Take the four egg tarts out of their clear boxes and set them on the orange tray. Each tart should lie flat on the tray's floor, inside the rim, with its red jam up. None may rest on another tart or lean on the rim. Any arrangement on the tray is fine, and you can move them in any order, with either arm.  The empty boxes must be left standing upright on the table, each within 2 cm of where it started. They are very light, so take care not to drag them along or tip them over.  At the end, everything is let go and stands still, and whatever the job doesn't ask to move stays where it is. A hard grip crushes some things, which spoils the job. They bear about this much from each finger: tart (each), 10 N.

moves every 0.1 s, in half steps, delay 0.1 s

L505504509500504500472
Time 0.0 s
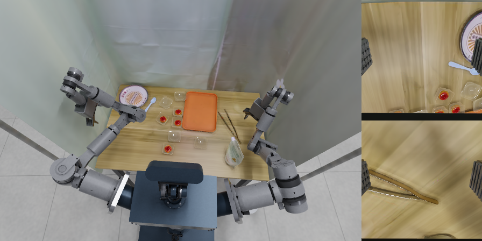C562 R604785399497600500567502426082e594756353 L396740389498597525514476596082e438718381

L509508519499508501472
L533520549496526501481
L553534576494542500500
L568542581494552500507
L574546581493556501500
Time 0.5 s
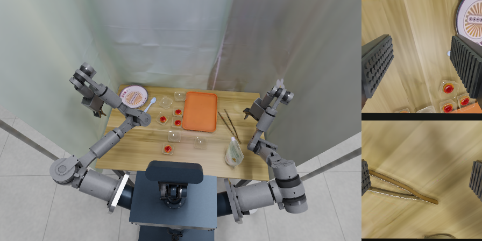C562 R604785398497600500567502426082e594756353 L404746402504597522537478590052e445721376

L573546569493554501500
L571550557493556504500
L568550543493556507500
L567550533494554505500
L566550520494554505500
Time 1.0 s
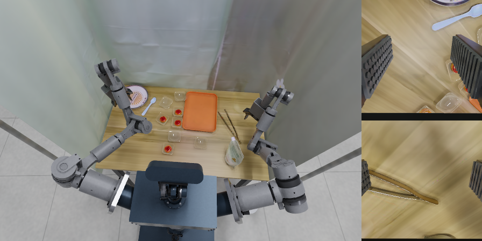C562 R604785398497600500567502426082e594756353 L425757419512598514579482559053e444731371

L568550510494556505500
L567548498496556507500
L566548485496554507500
L566550471497554508500
L568548461498554507500
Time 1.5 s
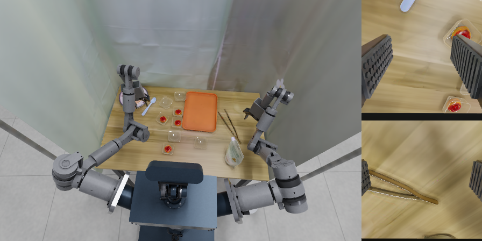C562 R604785398497600500567502426082e594756353 L446769419512599504599488510053e439741368

L567552448498556510500
L567552440498556510500
L567550425500554508500
L567550414501556507500
L568552400501556507500
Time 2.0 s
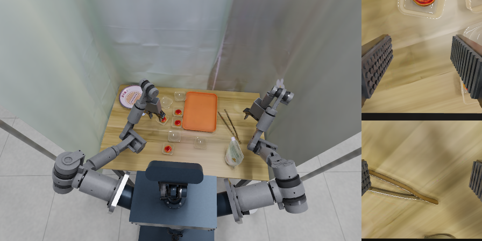C562 R604785398497600500567502426082e594756353 L466781403507600500590494458053e433750362

L567552390501556510500
L561548387503552509500
L555544390503546506500
L533530425501530504500e489500503
L512518461501514504500e488494511
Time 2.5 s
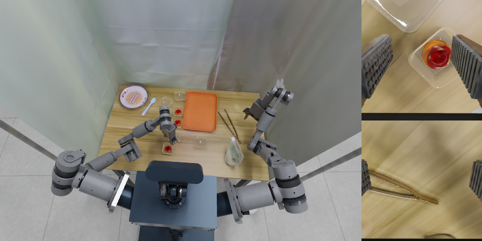C562 R604785398497600500567502426082e594756353 L484792375502600500561499421053e430755357

L499510490
L496504498
L496502501
L497504500
L496504501
L496504501
hold
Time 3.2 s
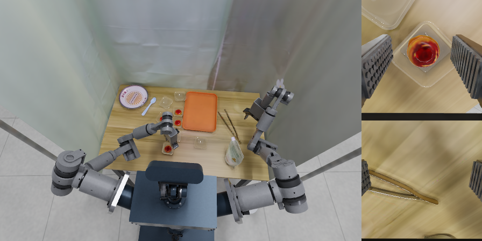C562 R604785398497600500567502426082e594756353 L485793372501600501558500418053e429755358

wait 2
L499500499500496500500
L499500499500490500500
L496500498500472500500e488494511
L493500498500456500500e488496511
L490502501500448500500
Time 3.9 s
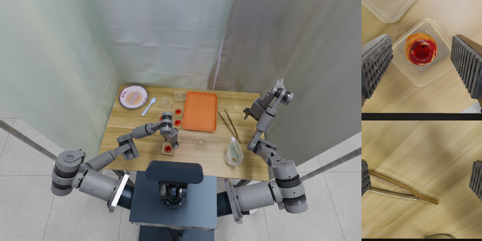C562 R604785398497600500567502426082e594756353 L484794371500600500570500429053e428755358

L493502498500444500500
L493502496499442501500
L495502494499442499500e496506496
L493502496499442499500e490506498
L489502500500442500500
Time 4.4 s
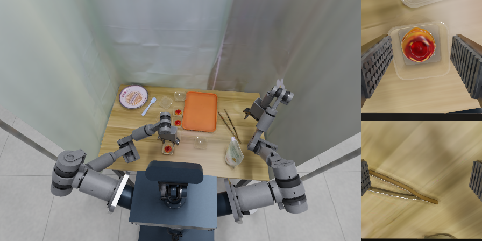C562 R604785398497600500567502426082e594756353 L482794371501600500597499475053e428757356

L492502497500440500500
L495502494500442500500e494502500
L492502497500442500500e490502504
L489502500500442500500
L492502497500448500500
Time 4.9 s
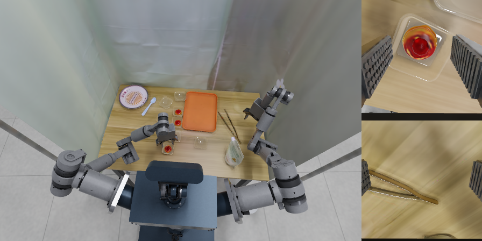C562 R604785398497600500567502426082e594756353 L480794371501600500595499532053e427758355

L495502494499452501500e496502501
L496500498500468500500e490496512
L497500503500486500500
hold
hold
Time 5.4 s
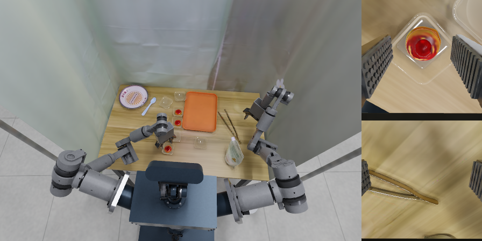C562 R604785398497600500567502426082e594756353 L479795370500600500581500558053e426759355

hold
hold
L504506493500498500481
L510512488500498500481
L513518485500500500487
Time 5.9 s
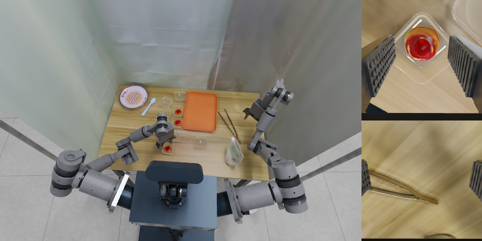C562 R604785398497600500567502426082e594756353 L480795369501600500581500559039e426759355

L512522486500500500505e478494518
L504524493500500500505e469488529
L494522505
L496516501501500501509
L499512499500500500509e480488522
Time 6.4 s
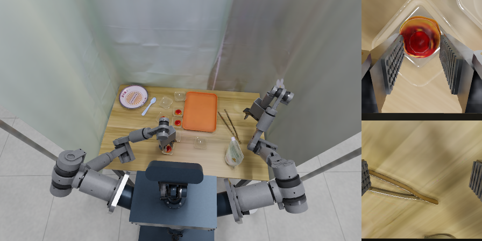C562 R604785398497600500567502426082e594756353 L482800367501600500581499559034e422758357

L500512500500500500507e475482532
L496510507
L499508501
L500508500e484486521
L500506500e481478529
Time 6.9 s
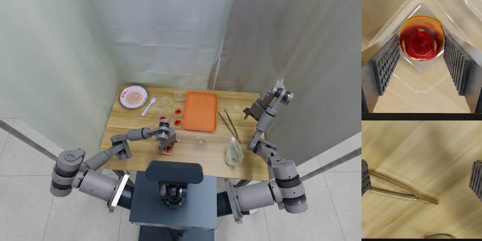C562 R604785398497600500567502426082e594756353 L482804367501600500581499559041e419757360

L496504504
hold
hold
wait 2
L500500500500500500494
L500500500500500500494
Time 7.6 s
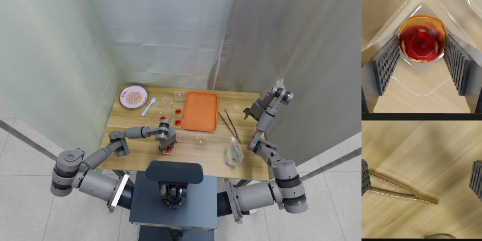C562 R604785398497600500567502426082e594756353 L482804367501600500581500559040e417754364

L500500500500500500495
Le493490513
Le493490513
hold
hold
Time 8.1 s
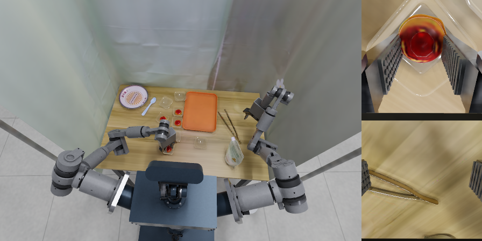C562 R604785398497600500567502426082e594756353 L482804367501600500581499559036e416753365

hold
hold
L500494500
L500486500
L501468501
L501456501e505466531
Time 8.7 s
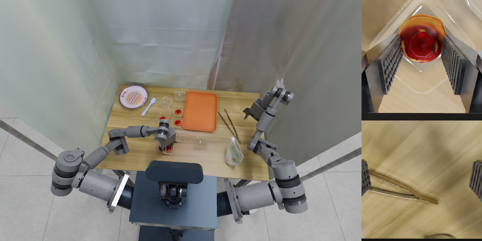C562 R604785398497600500567502426082e594756353 L481802367500600500581500559036e417752366

L503456500e502460534
L500462503
L501478501
L501494501
hold
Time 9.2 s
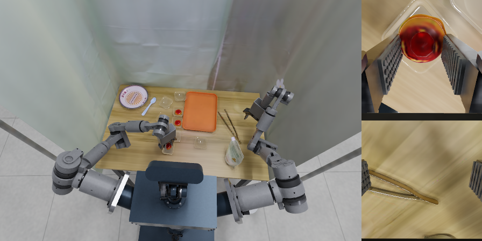C562 R604785398497600500567502426082e594756353 L482793367501600500581499559036e418746371

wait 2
L507500507500504500500
L512500516501510501500
L535500549506530503500
L559500579510546505500e536430538
L571496598513554505500e546418537
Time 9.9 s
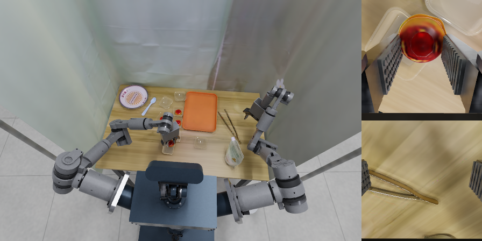C562 R604785398497600500567502426082e594756353 L487794374499600502590500544036e422740373

L576496607514562503500
L579496610516562502500
L579496610516562502500
L576500604514560500500
L572504597513556499500
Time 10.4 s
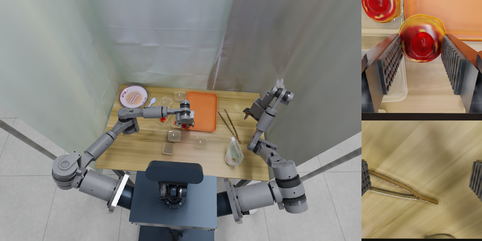C562 R604785398497600500567502426082e594756353 L508794402503599515599499485036e434724378

L553516571510538499500
L533526543506522497500
L515532519501512499500
L501532504
L499520499e501494501
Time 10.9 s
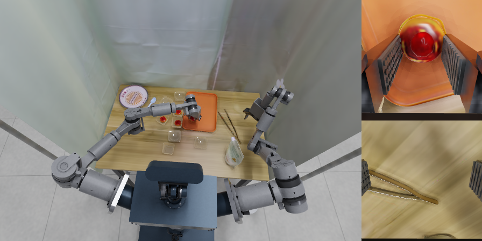C562 R604785398497600500567502426082e594756353 L519800416509598519591499460036e443720375

L499510499e498486507
L498502504
hold
hold
hold
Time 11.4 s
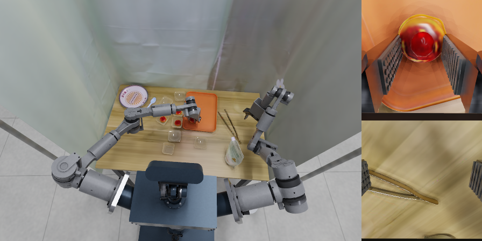C562 R604785398497600500567502426082e594756353 L518802415509598519591500459036e443719375

hold
L500500500500500500519
L500500500500500500519
L500500500500500500514
hold
hold
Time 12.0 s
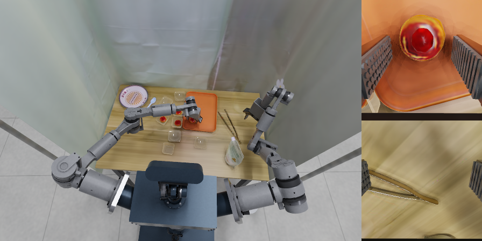C562 R604785398497600500567502426082e594756353 L518802415509598519591500459054e443719376

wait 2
L500494500
L499486501
L500470500
L499460501
L482470504499512501500
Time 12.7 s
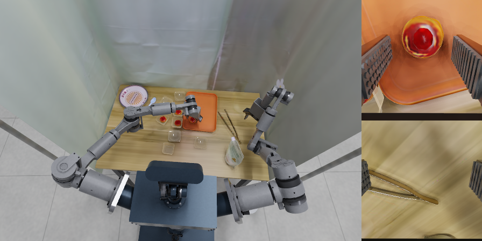C562 R604785398497600500567502426082e594756353 L518798415509598519591500459054e441717377

L465484503496522501500e458482529
L435494507493534504500e432488536
L413498510491546508500
L405500510491548508500
L406500509491550508500
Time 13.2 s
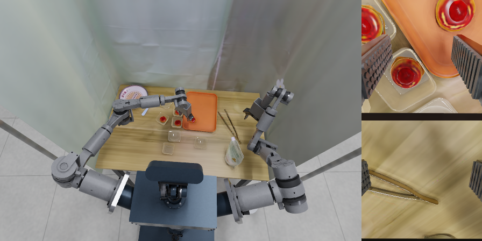C562 R604785398497600500567502426082e594756353 L504794416509599511574501433054e428714384

L405500510493550510500
L405498510493548510500e439514511
L412500509494546508500e447516506
L422502505494542508500
L449500504498526507500
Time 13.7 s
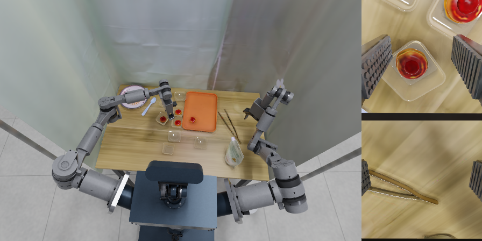C562 R604785398497600500567502426082e594756353 L480794418503600501535500406054e412715388

L473500503500510503500
L489500500
hold
hold
hold
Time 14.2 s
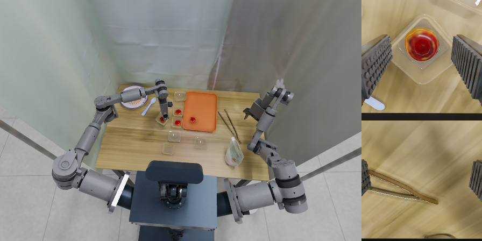C562 R604785398497600500567502426082e594756353 L474794419501600501527500404054e408715389

L493506498500502500480
L485514495500504500480
L482522492500504500488
L483526494500504500505
L490526498
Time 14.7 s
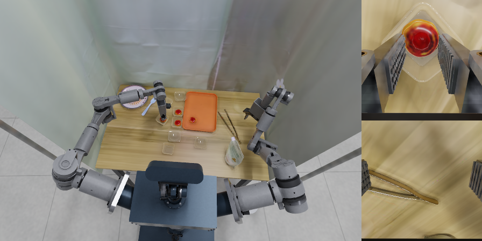C562 R604785398497600500567502426082e594756353 L472797418500600501524500403031e405717388

L496522501
L499518501499500501509
L498514504499500501509
L498510504500500500507
L499510501
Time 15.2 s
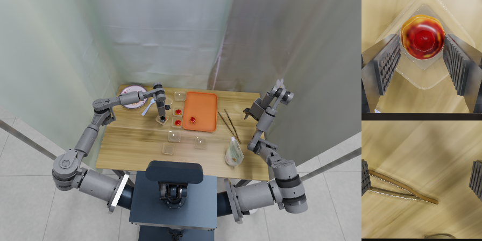C562 R604785398497600500567502426082e594756353 L470802419500600500524500403040e405719388

L499510501
L500508503
L500506500
L500504500
hold
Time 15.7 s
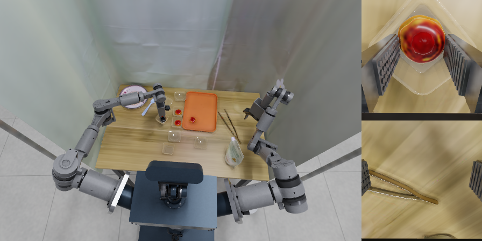C562 R604785398497600500567502426082e594756353 L470804419500600500524500403040e405720387

Le502510496
Le500510497
hold
hold
hold
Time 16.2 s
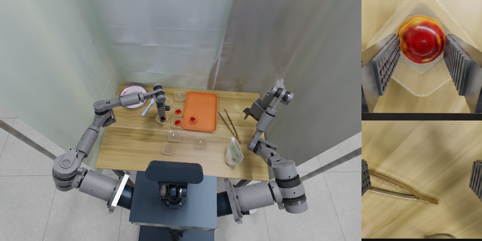C562 R604785398497600500567502426082e594756353 L470804419500600500523500403040e405721387

hold
L500500500500500500494
L500500500500500500494
L500500500500500500495
hold
hold
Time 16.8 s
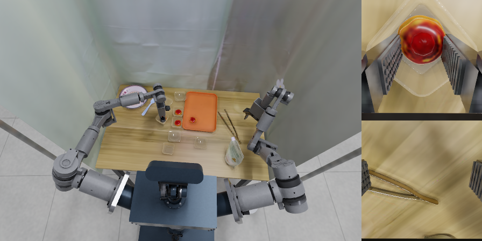C562 R604785398497600500567502426082e594756353 L470804419500600500524500403036e405721387

hold
L500494500
L500488500
L500470500
L500454500
L501454501
L501460501
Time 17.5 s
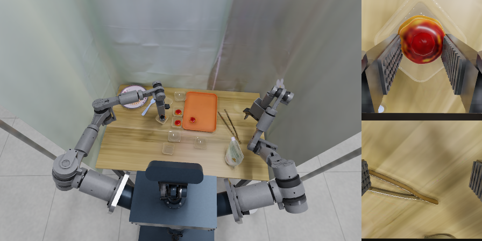C562 R604785398497600500567502426082e594756353 L470798418500600500523500403036e405719388

L501478501
L501494501e501506499
hold
hold
hold
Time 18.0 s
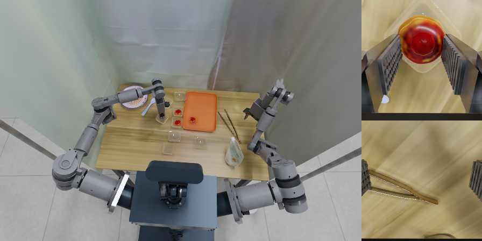C562 R604785398497600500567502426082e594756353 L470794419500600501524501403036e405717388

hold
L508500503501496499500
L517500506500494497500
L550500516502486490500
L580500523505476487500
L600498527508472485500
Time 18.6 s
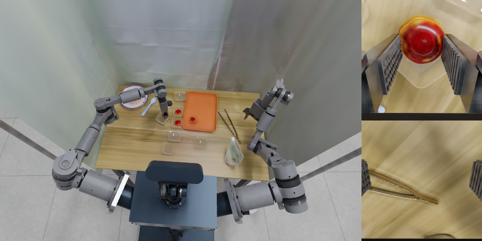C562 R604785398497600500567502426082e594756353 L477795421505600502532500405036e409718387

L608498530508470482500e570516481
L609500531508468482500e574516477
L612500526509468483500
L604502528510472485500
L602506530512472486500
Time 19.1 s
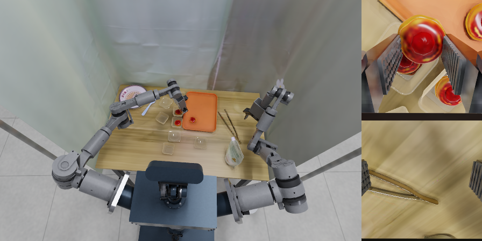C562 R604785398497600500567502426082e594756353 L506794430519597513559500419036e427720383

L570518519509480492500
L548526507504488496500
L520532503501494499500
L506530500
L500520500
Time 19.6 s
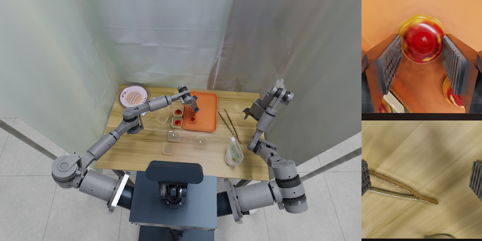C562 R604785398497600500567502426082e594756353 L520800434522595521569500428036e440720376

L499512499
L499504499
L500500500e494494505
hold
L497502503
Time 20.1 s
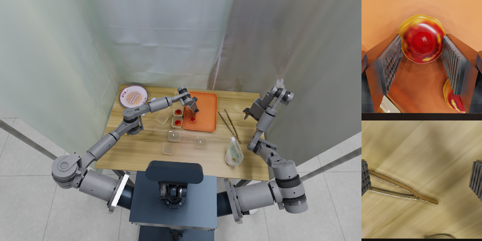C562 R604785398497600500567502426082e594756353 L520802433522595521569500428036e440721376

hold
hold
hold
hold
hold
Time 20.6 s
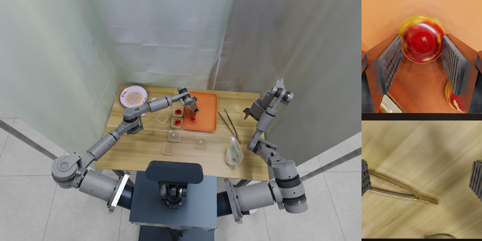C562 R604785398497600500567502426082e594756353 L520802434522595521569500428036e440721376

hold
R500492500500500500472 L500500500500500500519
R500484500500500500472 L500500500500500500519
R501464501500500500479 L500492500500500500514
R501446501 L500486500
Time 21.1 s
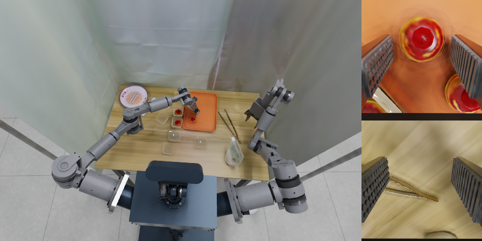C562 R603782398497600499567502426051e594755355 L520802434522595521569500428052e440720376

R498440507501500499507 L500466500
R494440508 L500450500e485468519
R468450536 L487452501499500501500e478466523
R443458562 L470460503
R414470575499500501500 L433474505493500507500
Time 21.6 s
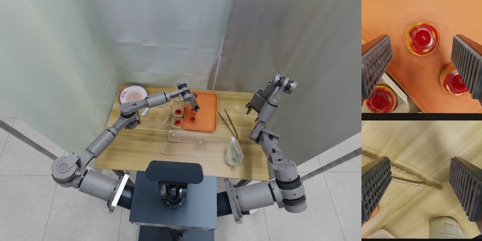C562 R599768404498600500567501426052e593745363 L518792433522595521569500427054e437715380

R399478582 L402486504487500512500
R390500576499500501500 L387488508487498512500
R391520568 L382488504485498514500
R391532554499500501500 L378490505487500515500
R391534545 L380488504487500515500e447508511
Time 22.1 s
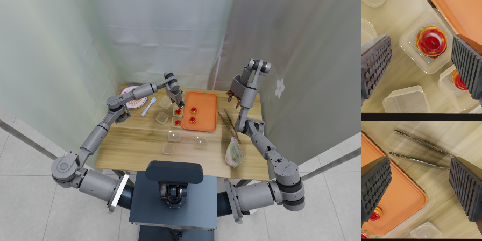C562 R574768424497600499565501424052e573732369 L491788434510599510569500428054e422712387

R393534532499502501500 L380490504485498514500e453512509
R392534525 L383490501484498512500
R394534513e466478496 L380490504485500514500
R395534506497500500500e475480496 L380490504487500515500
R400538496 L388490504487498515500
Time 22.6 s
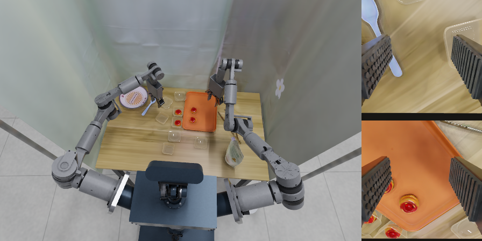C562 R546778432497600499564501423052e559725367 L459785435496600496568500427054e410712389

R397536487499500501500 L397490504487498512500e474506502
R395536476499502501500 L433494502493498507500e484512498
R395536467 L470498498496498501500
R394536455e469502479 L489500500
R397536446497500500500e474506478
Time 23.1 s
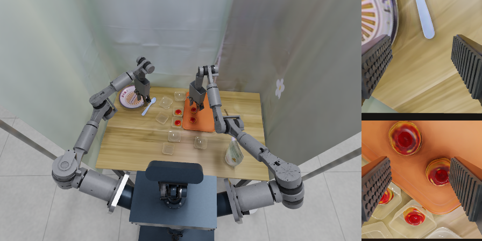C562 R518788427496600498562501422052e548722363 L440784435488599488569500428054e404712390

R411534444
R415528442500502500500
R446522460
R478512480
R492504491
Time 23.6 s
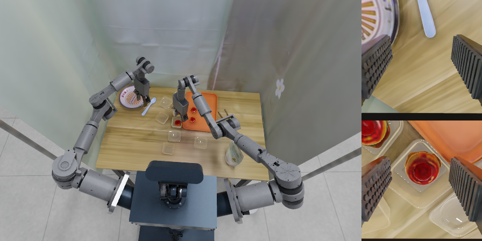C562 R498795414496600497561500421052e544724359 L440784435488599488569500428054e404712390

hold
hold
hold
R493504496500500500482
R488508490500500500482
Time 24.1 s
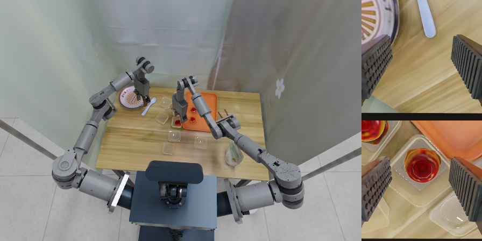C562 R497796413497600497561500421050e544724359 L440784435488599488569500428054e404712390

R489512488500500500486
R489516488
R493520493
R500520497e514498509
R503518497499500499510e517498512
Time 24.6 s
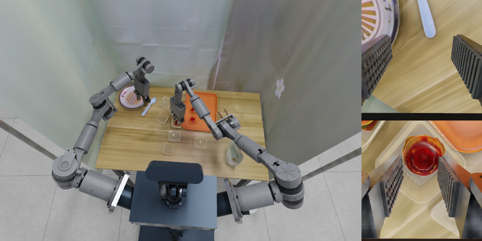C562 R494799411496600497561500421032e545725359 L440784435488599488569500428054e404712390

R508514500500500497510
R503510500500500500507
R501510499
R501508499
R501508499e517496512
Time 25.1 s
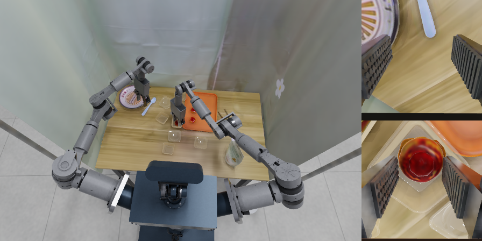C562 R495803410497600497561500421040e547725360 L440784435488599488569500428054e404712390

R501508499e519492515
R507506504
hold
hold
hold
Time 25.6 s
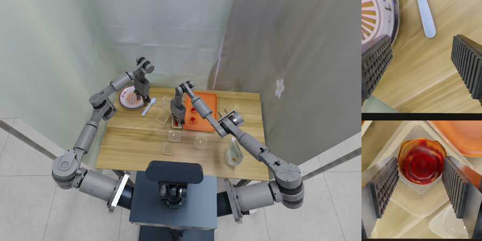C562 R494804410496600497561500421040e549724361 L440784435488599488569500428054e404712390

hold
R500500500500500500494
R500500500500500500494
R500500500500500500495
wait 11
R500500500500500500505
R500500500500500500505
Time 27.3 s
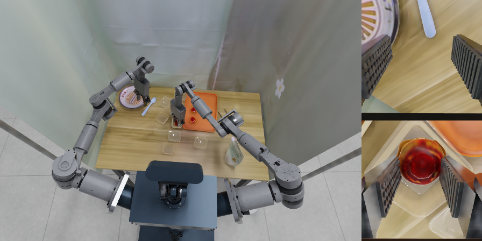C562 R495804410496600497561500421035e549724361 L440784435488599488569500428054e404712390

hold
hold
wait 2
R500500500500500500495
R500500500500500500495
hold
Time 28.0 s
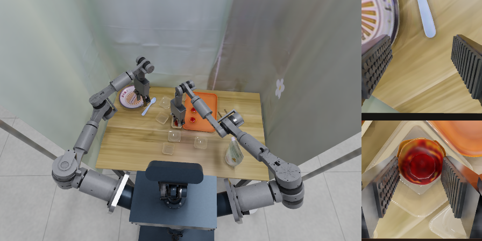C562 R494804410496600497561500421037e549724361 L440784435488599488569500428054e404712390

hold
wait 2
R500492500
R500486500
R500470500
R500456500
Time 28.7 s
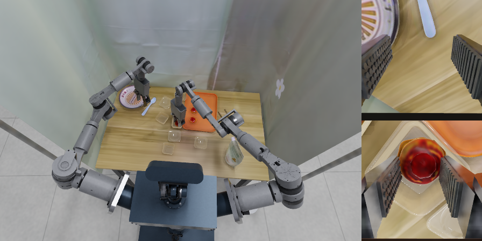C562 R495802410497600496561499421034e550724362 L440784435488599488569500428054e404712390

R497456503e511478514
R499462501e512476516
R504478504
R501494504
hold
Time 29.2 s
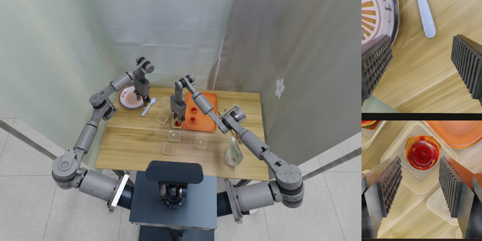C562 R495793410497600497561499421034e551720364 L440784435488599488569500428054e404712390

hold
hold
hold
R503502500501500499520
R506502500501500499520
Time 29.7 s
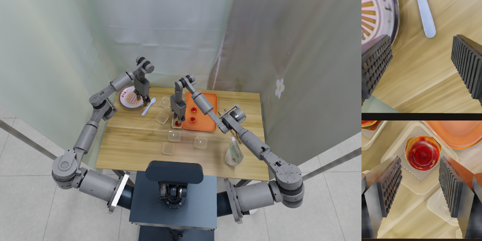C562 R495794410497600497561500421036e551720364 L440784435488599488569500428054e404712390

R510504505503500497515
R518508508506500495500
R514506506504500496500
R507504502e512488510
Re510486510
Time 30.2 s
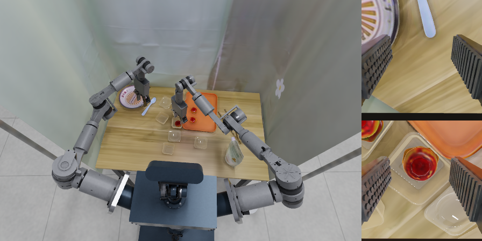C562 R498795411499600500561500421053e553722364 L440784435488599488569500428054e404712390

R507500504
hold
hold
R493504498500498497481
R485508495500496497481
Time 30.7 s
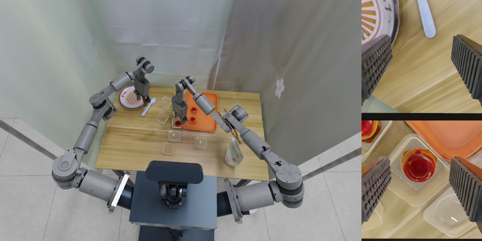C562 R498795412500600500561500421050e554721365 L440784435488599488569500428054e404712390

R482514492500494500487
R483518494500494500500
R495520494
R500522494
R503518494500500500509e514502506
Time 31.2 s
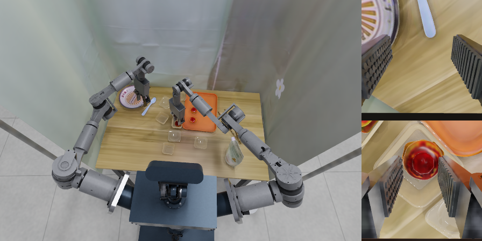C562 R495799410501600500564499423032e551719364 L440784435488599488569500428054e404712390

R506514495500500500509e515502508
R510510499500500500507
R504510496
R504510496
R503508497
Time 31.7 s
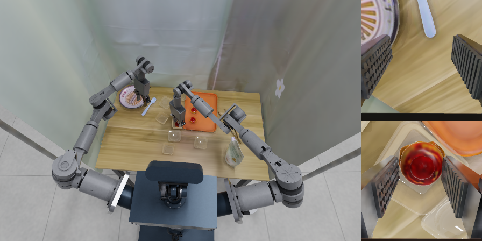C562 R496802409500600500564500424039e553721365 L440784435488599488569500428054e404712390

R501508499
R501506499
R501504499e503490506
Re503488506
R504502502
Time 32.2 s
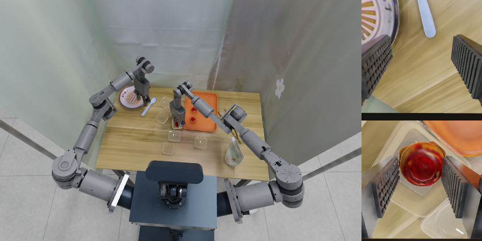C562 R495803409500600500565500424039e554721365 L440784435488599488569500428054e404712390

hold
hold
R499500496500478500496
R496498493501458499500
R497496497501476499500
R499494501
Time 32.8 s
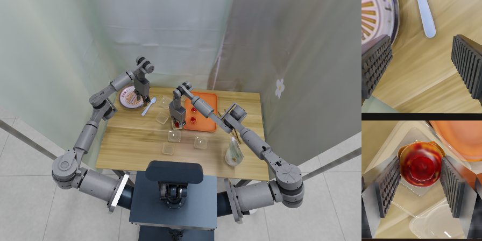C562 R495804408500600500576500435036e554721365 L440784435488599488569500428054e404712390

R496498504
R491502505
R500500500
R500500500
hold
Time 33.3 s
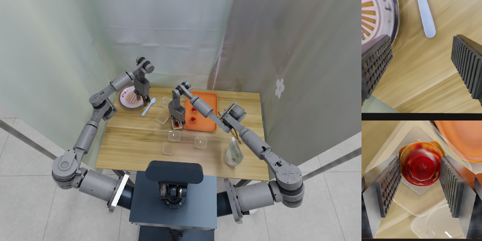C562 R495803409501600500577500436035e553720365 L440784435488599488569500428054e404712390

hold
hold
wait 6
R503500497
R507502493
R504498496
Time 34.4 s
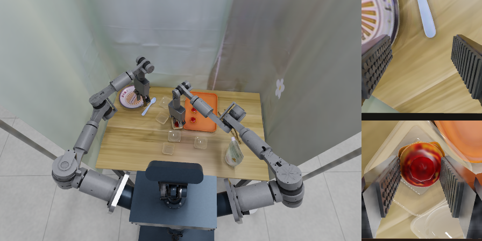C562 R495803408501600501577500436035e553720365 L440784435488599488569500428054e404712390

R503496500
R496498504
R493502507
R491500508
R490500507e484472501
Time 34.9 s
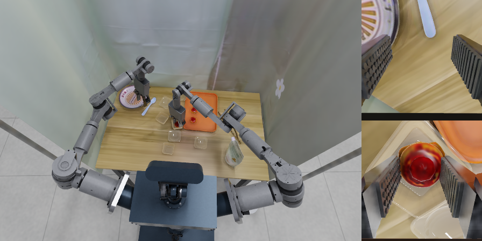C562 R495803409501600500577500436035e553719365 L440784435488599488569500428054e404712390

R491500505e487474501
R497498506
R499496501500500500507
R503496497500500500507
R507498496500500500506
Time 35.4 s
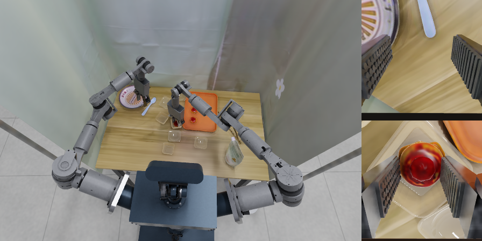C562 R493803410501600501577500436038e551715365 L440784435488599488569500428054e404712390

R509500495
R510504493
R509504495
R509506495
R507508496
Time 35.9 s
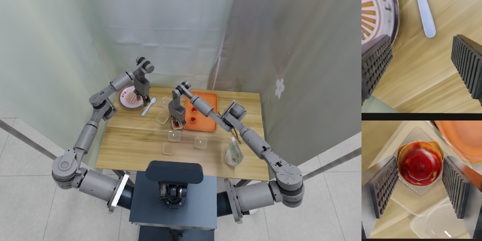C562 R495803408501600501577500436040e554718366 L440784435488599488569500428054e404712390

R503508497e508496506
R501508499e505490506
R506504500
hold
hold
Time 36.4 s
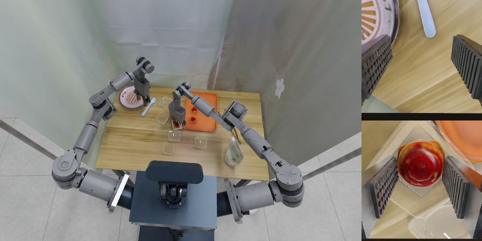C562 R495804408500600501578501437040e556718367 L440784435488599488569500428054e404712390

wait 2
R500502500500500500493
R500502500500500500493
R500500500500500500494
R501500499
hold
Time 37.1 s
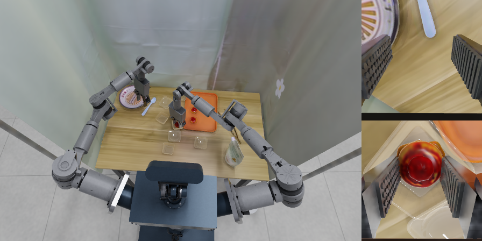C562 R495804408500600501577500437036e556718367 L440784435488599488569500428054e404712390

hold
hold
R498498504
R495498510
R493498513
R492500515
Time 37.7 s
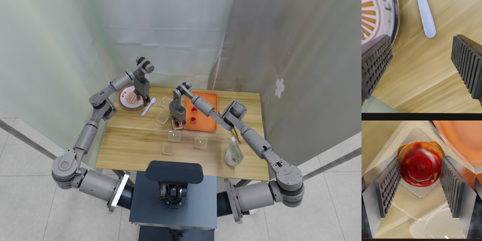C562 R495804409500600500577500436036e555717367 L440784435488599488569500428054e404712390

R494500511
R496498507
R497492503
R500488500
R500470500
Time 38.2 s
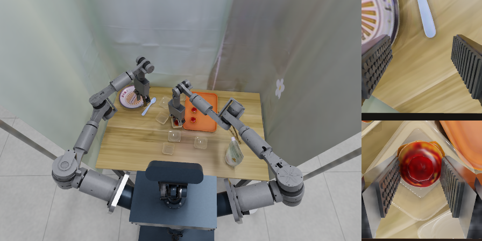C562 R495804411501600500577500436036e551713366 L440784435488599488569500428054e404712390

R500456500
R498456504
R500462503
R499478501
R499494501
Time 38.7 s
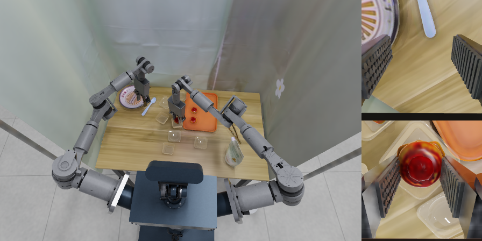C562 R495795411501600501577499437036e553711368 L440784435488599488569500428054e404712390

hold
hold
R510498502500496500500
R520498503500490500500
R559500510500472500500
R592502515500454500500
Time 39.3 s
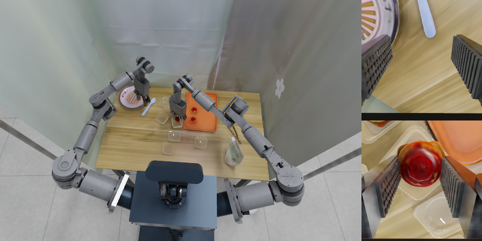C562 R498793411500600500582500442036e558712369 L440784435488599488569500428054e404712390

R613502520500446500500
R627504521501440499500
R628506522501440499500
R623512519500444500500
R589524515500462500500e574526496
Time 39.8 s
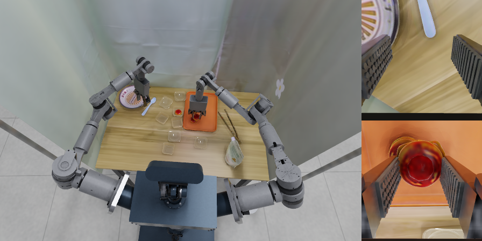C562 R527794416500600501600500493036e585718375 L440784435488599488569500428054e404712390

R559534510500478497500e541530491
R523534501500488500500
R506532497
R501520499
R501510499
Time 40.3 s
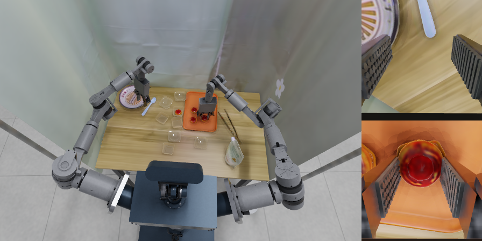C562 R538802418500600501600500509036e595723373 L440784435488599488569500428054e404712390

R500504500
hold
hold
hold
R499500499500500500518
R500500500500500500518
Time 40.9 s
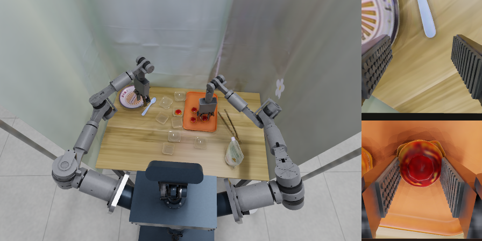C562 R538803418501600501600499509037e595724373 L440784435488599488569500428054e404712390

R500500500500500500514
hold
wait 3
R500494500
R500486500
R500472500
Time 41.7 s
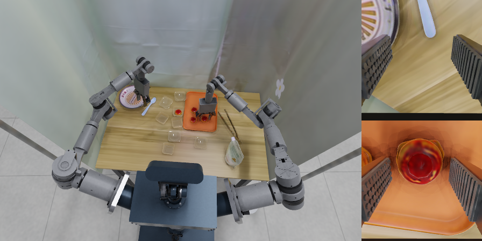C562 R538802417501600500600499509052e595723373 L440784435488599488569500428054e404712390

R499458501
R474468511503488500500
R453484517507478502500
R419492525511466503500
R396496535514454503500
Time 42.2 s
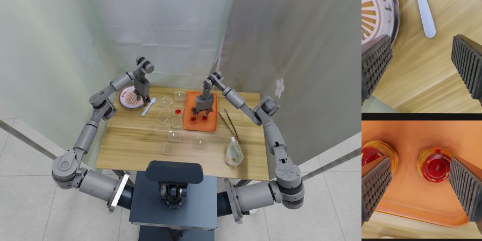C562 R531796420500600504598500521052e590719375 L440784435488599488569500428054e404712390

R387498535513452505500
R380496533513450507500e404486486
R389496531513454507500e410486483
R396498527510458507500
R437498515504472504500
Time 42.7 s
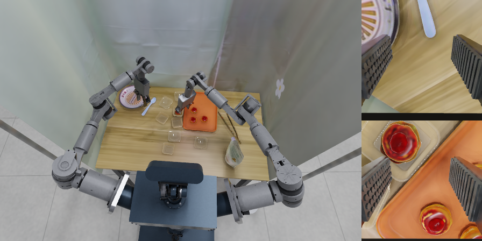C562 R502795430490598514579499562052e569715373 L440784435488599488569500428054e404712390

R467496506503488503500
R486500502
hold
hold
hold
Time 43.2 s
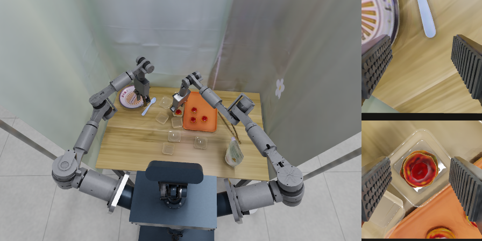C562 R495795432487598515572499569052e561711371 L440784435488599488569500428054e404712390

R501504499499504501482
R503510497499506501482
R503518497500506500487
R500522497500508500500
R501522499
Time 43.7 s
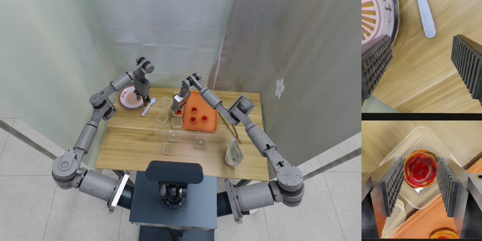C562 R495797432487598515575500566031e561713371 L440784435488599488569500428054e404712390

R500522497
R501520499500500500509
R500514500500500500509
R500512500500500500507
R499510499
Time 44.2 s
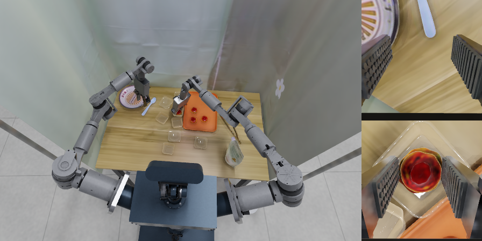C562 R495802432487598516576500565039e561715370 L440784435488599488569500428054e404712390

R500508500
R501508499
R501508499
R500504500
hold
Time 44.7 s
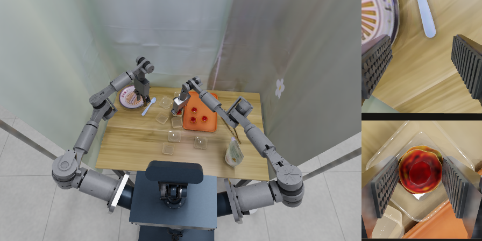C562 R495804432487598516576500565039e561716370 L440784435488599488569500428054e404712390

hold
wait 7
R500500500500500500496
hold
hold
hold
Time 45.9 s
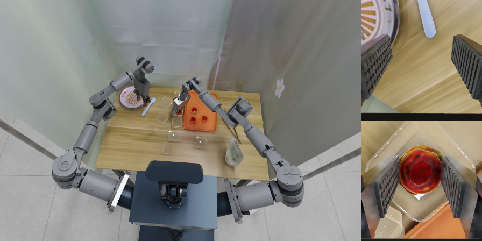C562 R495804431487598516576500565037e561716370 L440784435488599488569500428054e404712390

hold
hold
R500500500500500500507
R500500500500500500507
R500500500500500500506
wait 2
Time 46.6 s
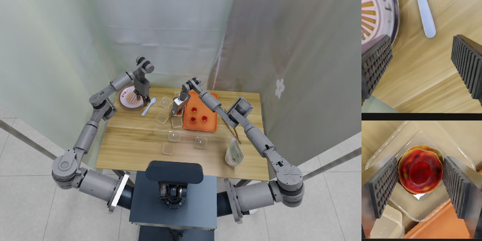C562 R495804431487598516576500565041e561716370 L440784435488599488569500428054e404712390

hold
R500500500500500500505
R500500500500500500505
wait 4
R500500500500500500506
R500500500500500500506
R499500499500500500506
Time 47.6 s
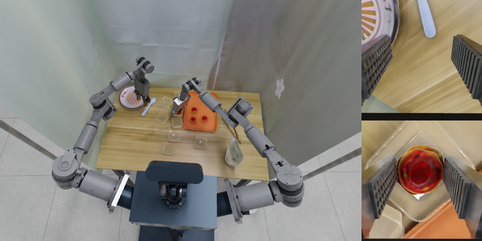C562 R495804431487598516576500565042e561716370 L440784435488599488569500428054e404712390

R500500500500500500506
R500500500500500500506
R500500500500500500506
R500500500500500500492
R500500500500500500492
R500500500500500500494
hold
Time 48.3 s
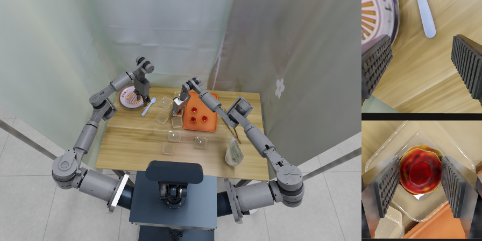C562 R495804431487598516576500565037e561716370 L440784435488599488569500428054e404712390

hold
hold
R500500500500500500508
R500500500500500500508
R500500500500500500506
hold
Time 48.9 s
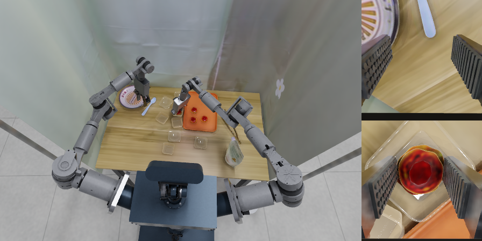C562 R495804431487598516576500565041e561716370 L440784435488599488569500428054e404712390

hold
hold
R500500500500500500493
R500500500500500500493
R500500500500500500494
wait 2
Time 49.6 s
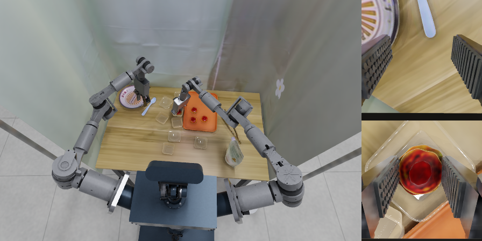C562 R495804431487598516576500565037e561715370 L440784435488599488569500428054e404712390

hold
R500494500
R500486500
R500470500
R499456501
R500456503
R500460503
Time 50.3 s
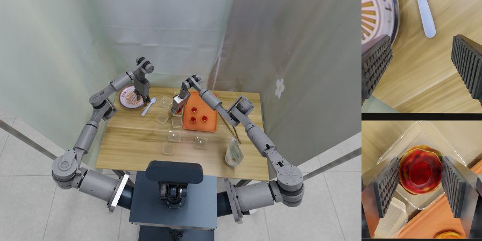C562 R495798431487598515576500565037e561714371 L440784435488599488569500428054e404712390

R500480503
R500494503
hold
hold
R507500504
R514500509
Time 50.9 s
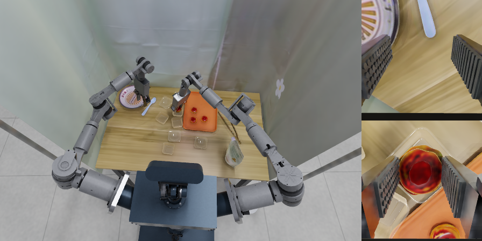C562 R495793432487598516576499565037e563712372 L440784435488599488569500428054e404712390

R540500528503500503500
R562500546506500503500
R580500559507500504500
R586502562507500504500
R589506562507502504500
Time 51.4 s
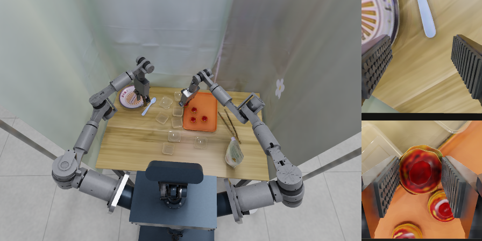C562 R509793442484597519575499566037e574714374 L440784435488599488569500428054e404712390

R582510557504502504500
R561520541503502503500
R537530525503502503500e518522496
R518534510e504524493
R504534502
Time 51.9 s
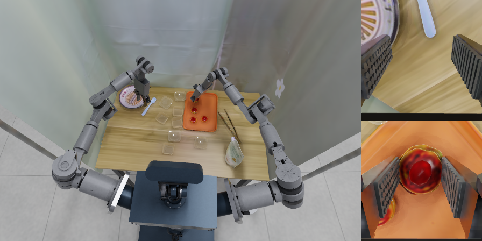C562 R525798453481595523576499565037e584717375 L440784435488599488569500428054e404712390

R501522499
R499510499
hold
hold
hold
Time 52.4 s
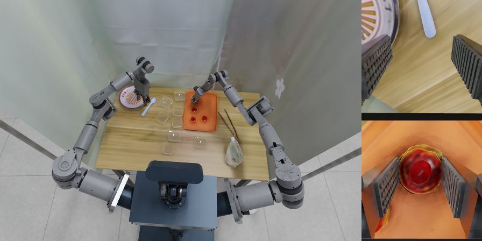C562 R525802453481595523576500565037e584720374 L440784435488599488569500428054e404712390

hold
R500500500500500500517
R500500500500500500517
R500500500500500500514
hold
hold
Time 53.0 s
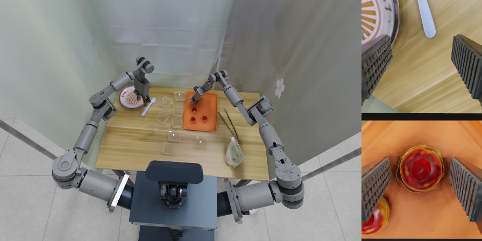C562 R525802453481595523576500565052e584719375 L440784435488599488569500428054e404712390

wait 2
R500492500
R500486500
R500466500
R501450501
R497444497500500500500
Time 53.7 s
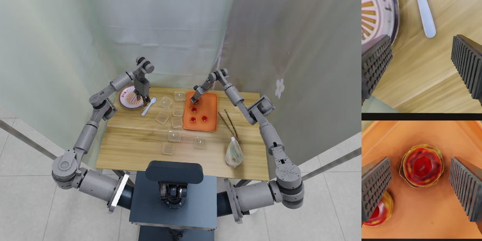C562 R525798452481595523576499565052e585718375 L440784435488599488569500428054e404712390

R493446487499500499500
R483442467496500496500
R475436450493500493500
R473438448493498493500
R472438450493498493500
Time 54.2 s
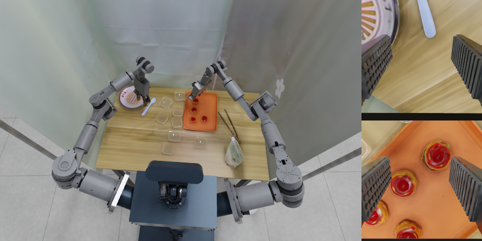C562 R522782444485597519576499565052e585712377 L440784435488599488569500428054e404712390

R481460468e479490501
R488478484e487500498
R496494493
hold
hold
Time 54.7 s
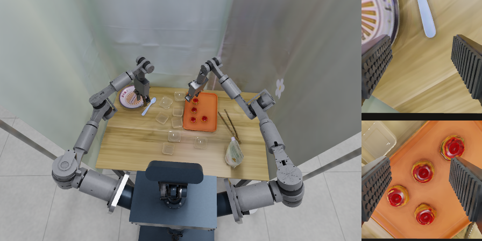C562 R518775438487598516575499566052e582709377 L440784435488599488569500428054e404712390

hold
hold
hold
hold
hold
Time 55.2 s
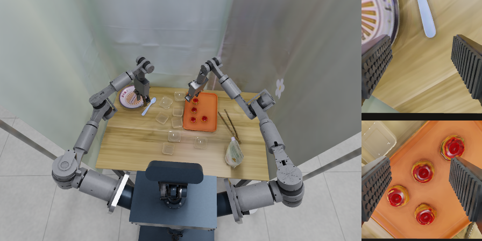C562 R518775438487598516576499566052e582709377 L440784435488599488569500428054e404712390

hold
hold
hold
hold
hold
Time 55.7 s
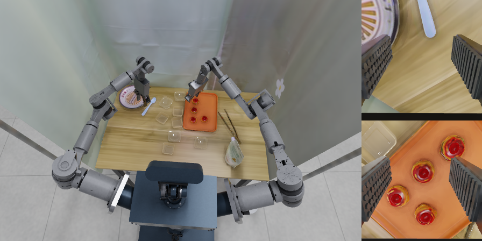C562 R518775438487598516576499566052e582709377 L440784435488599488569500428054e404712390

hold
hold
hold
hold
hold
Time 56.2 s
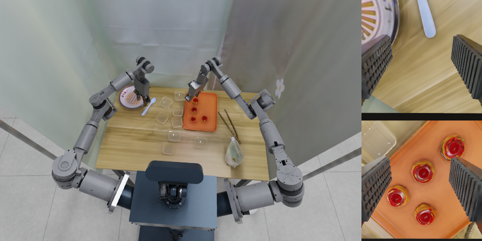C562 R518775438487598516576499566052e582709377 L440784435488599488569500428054e404712390

done
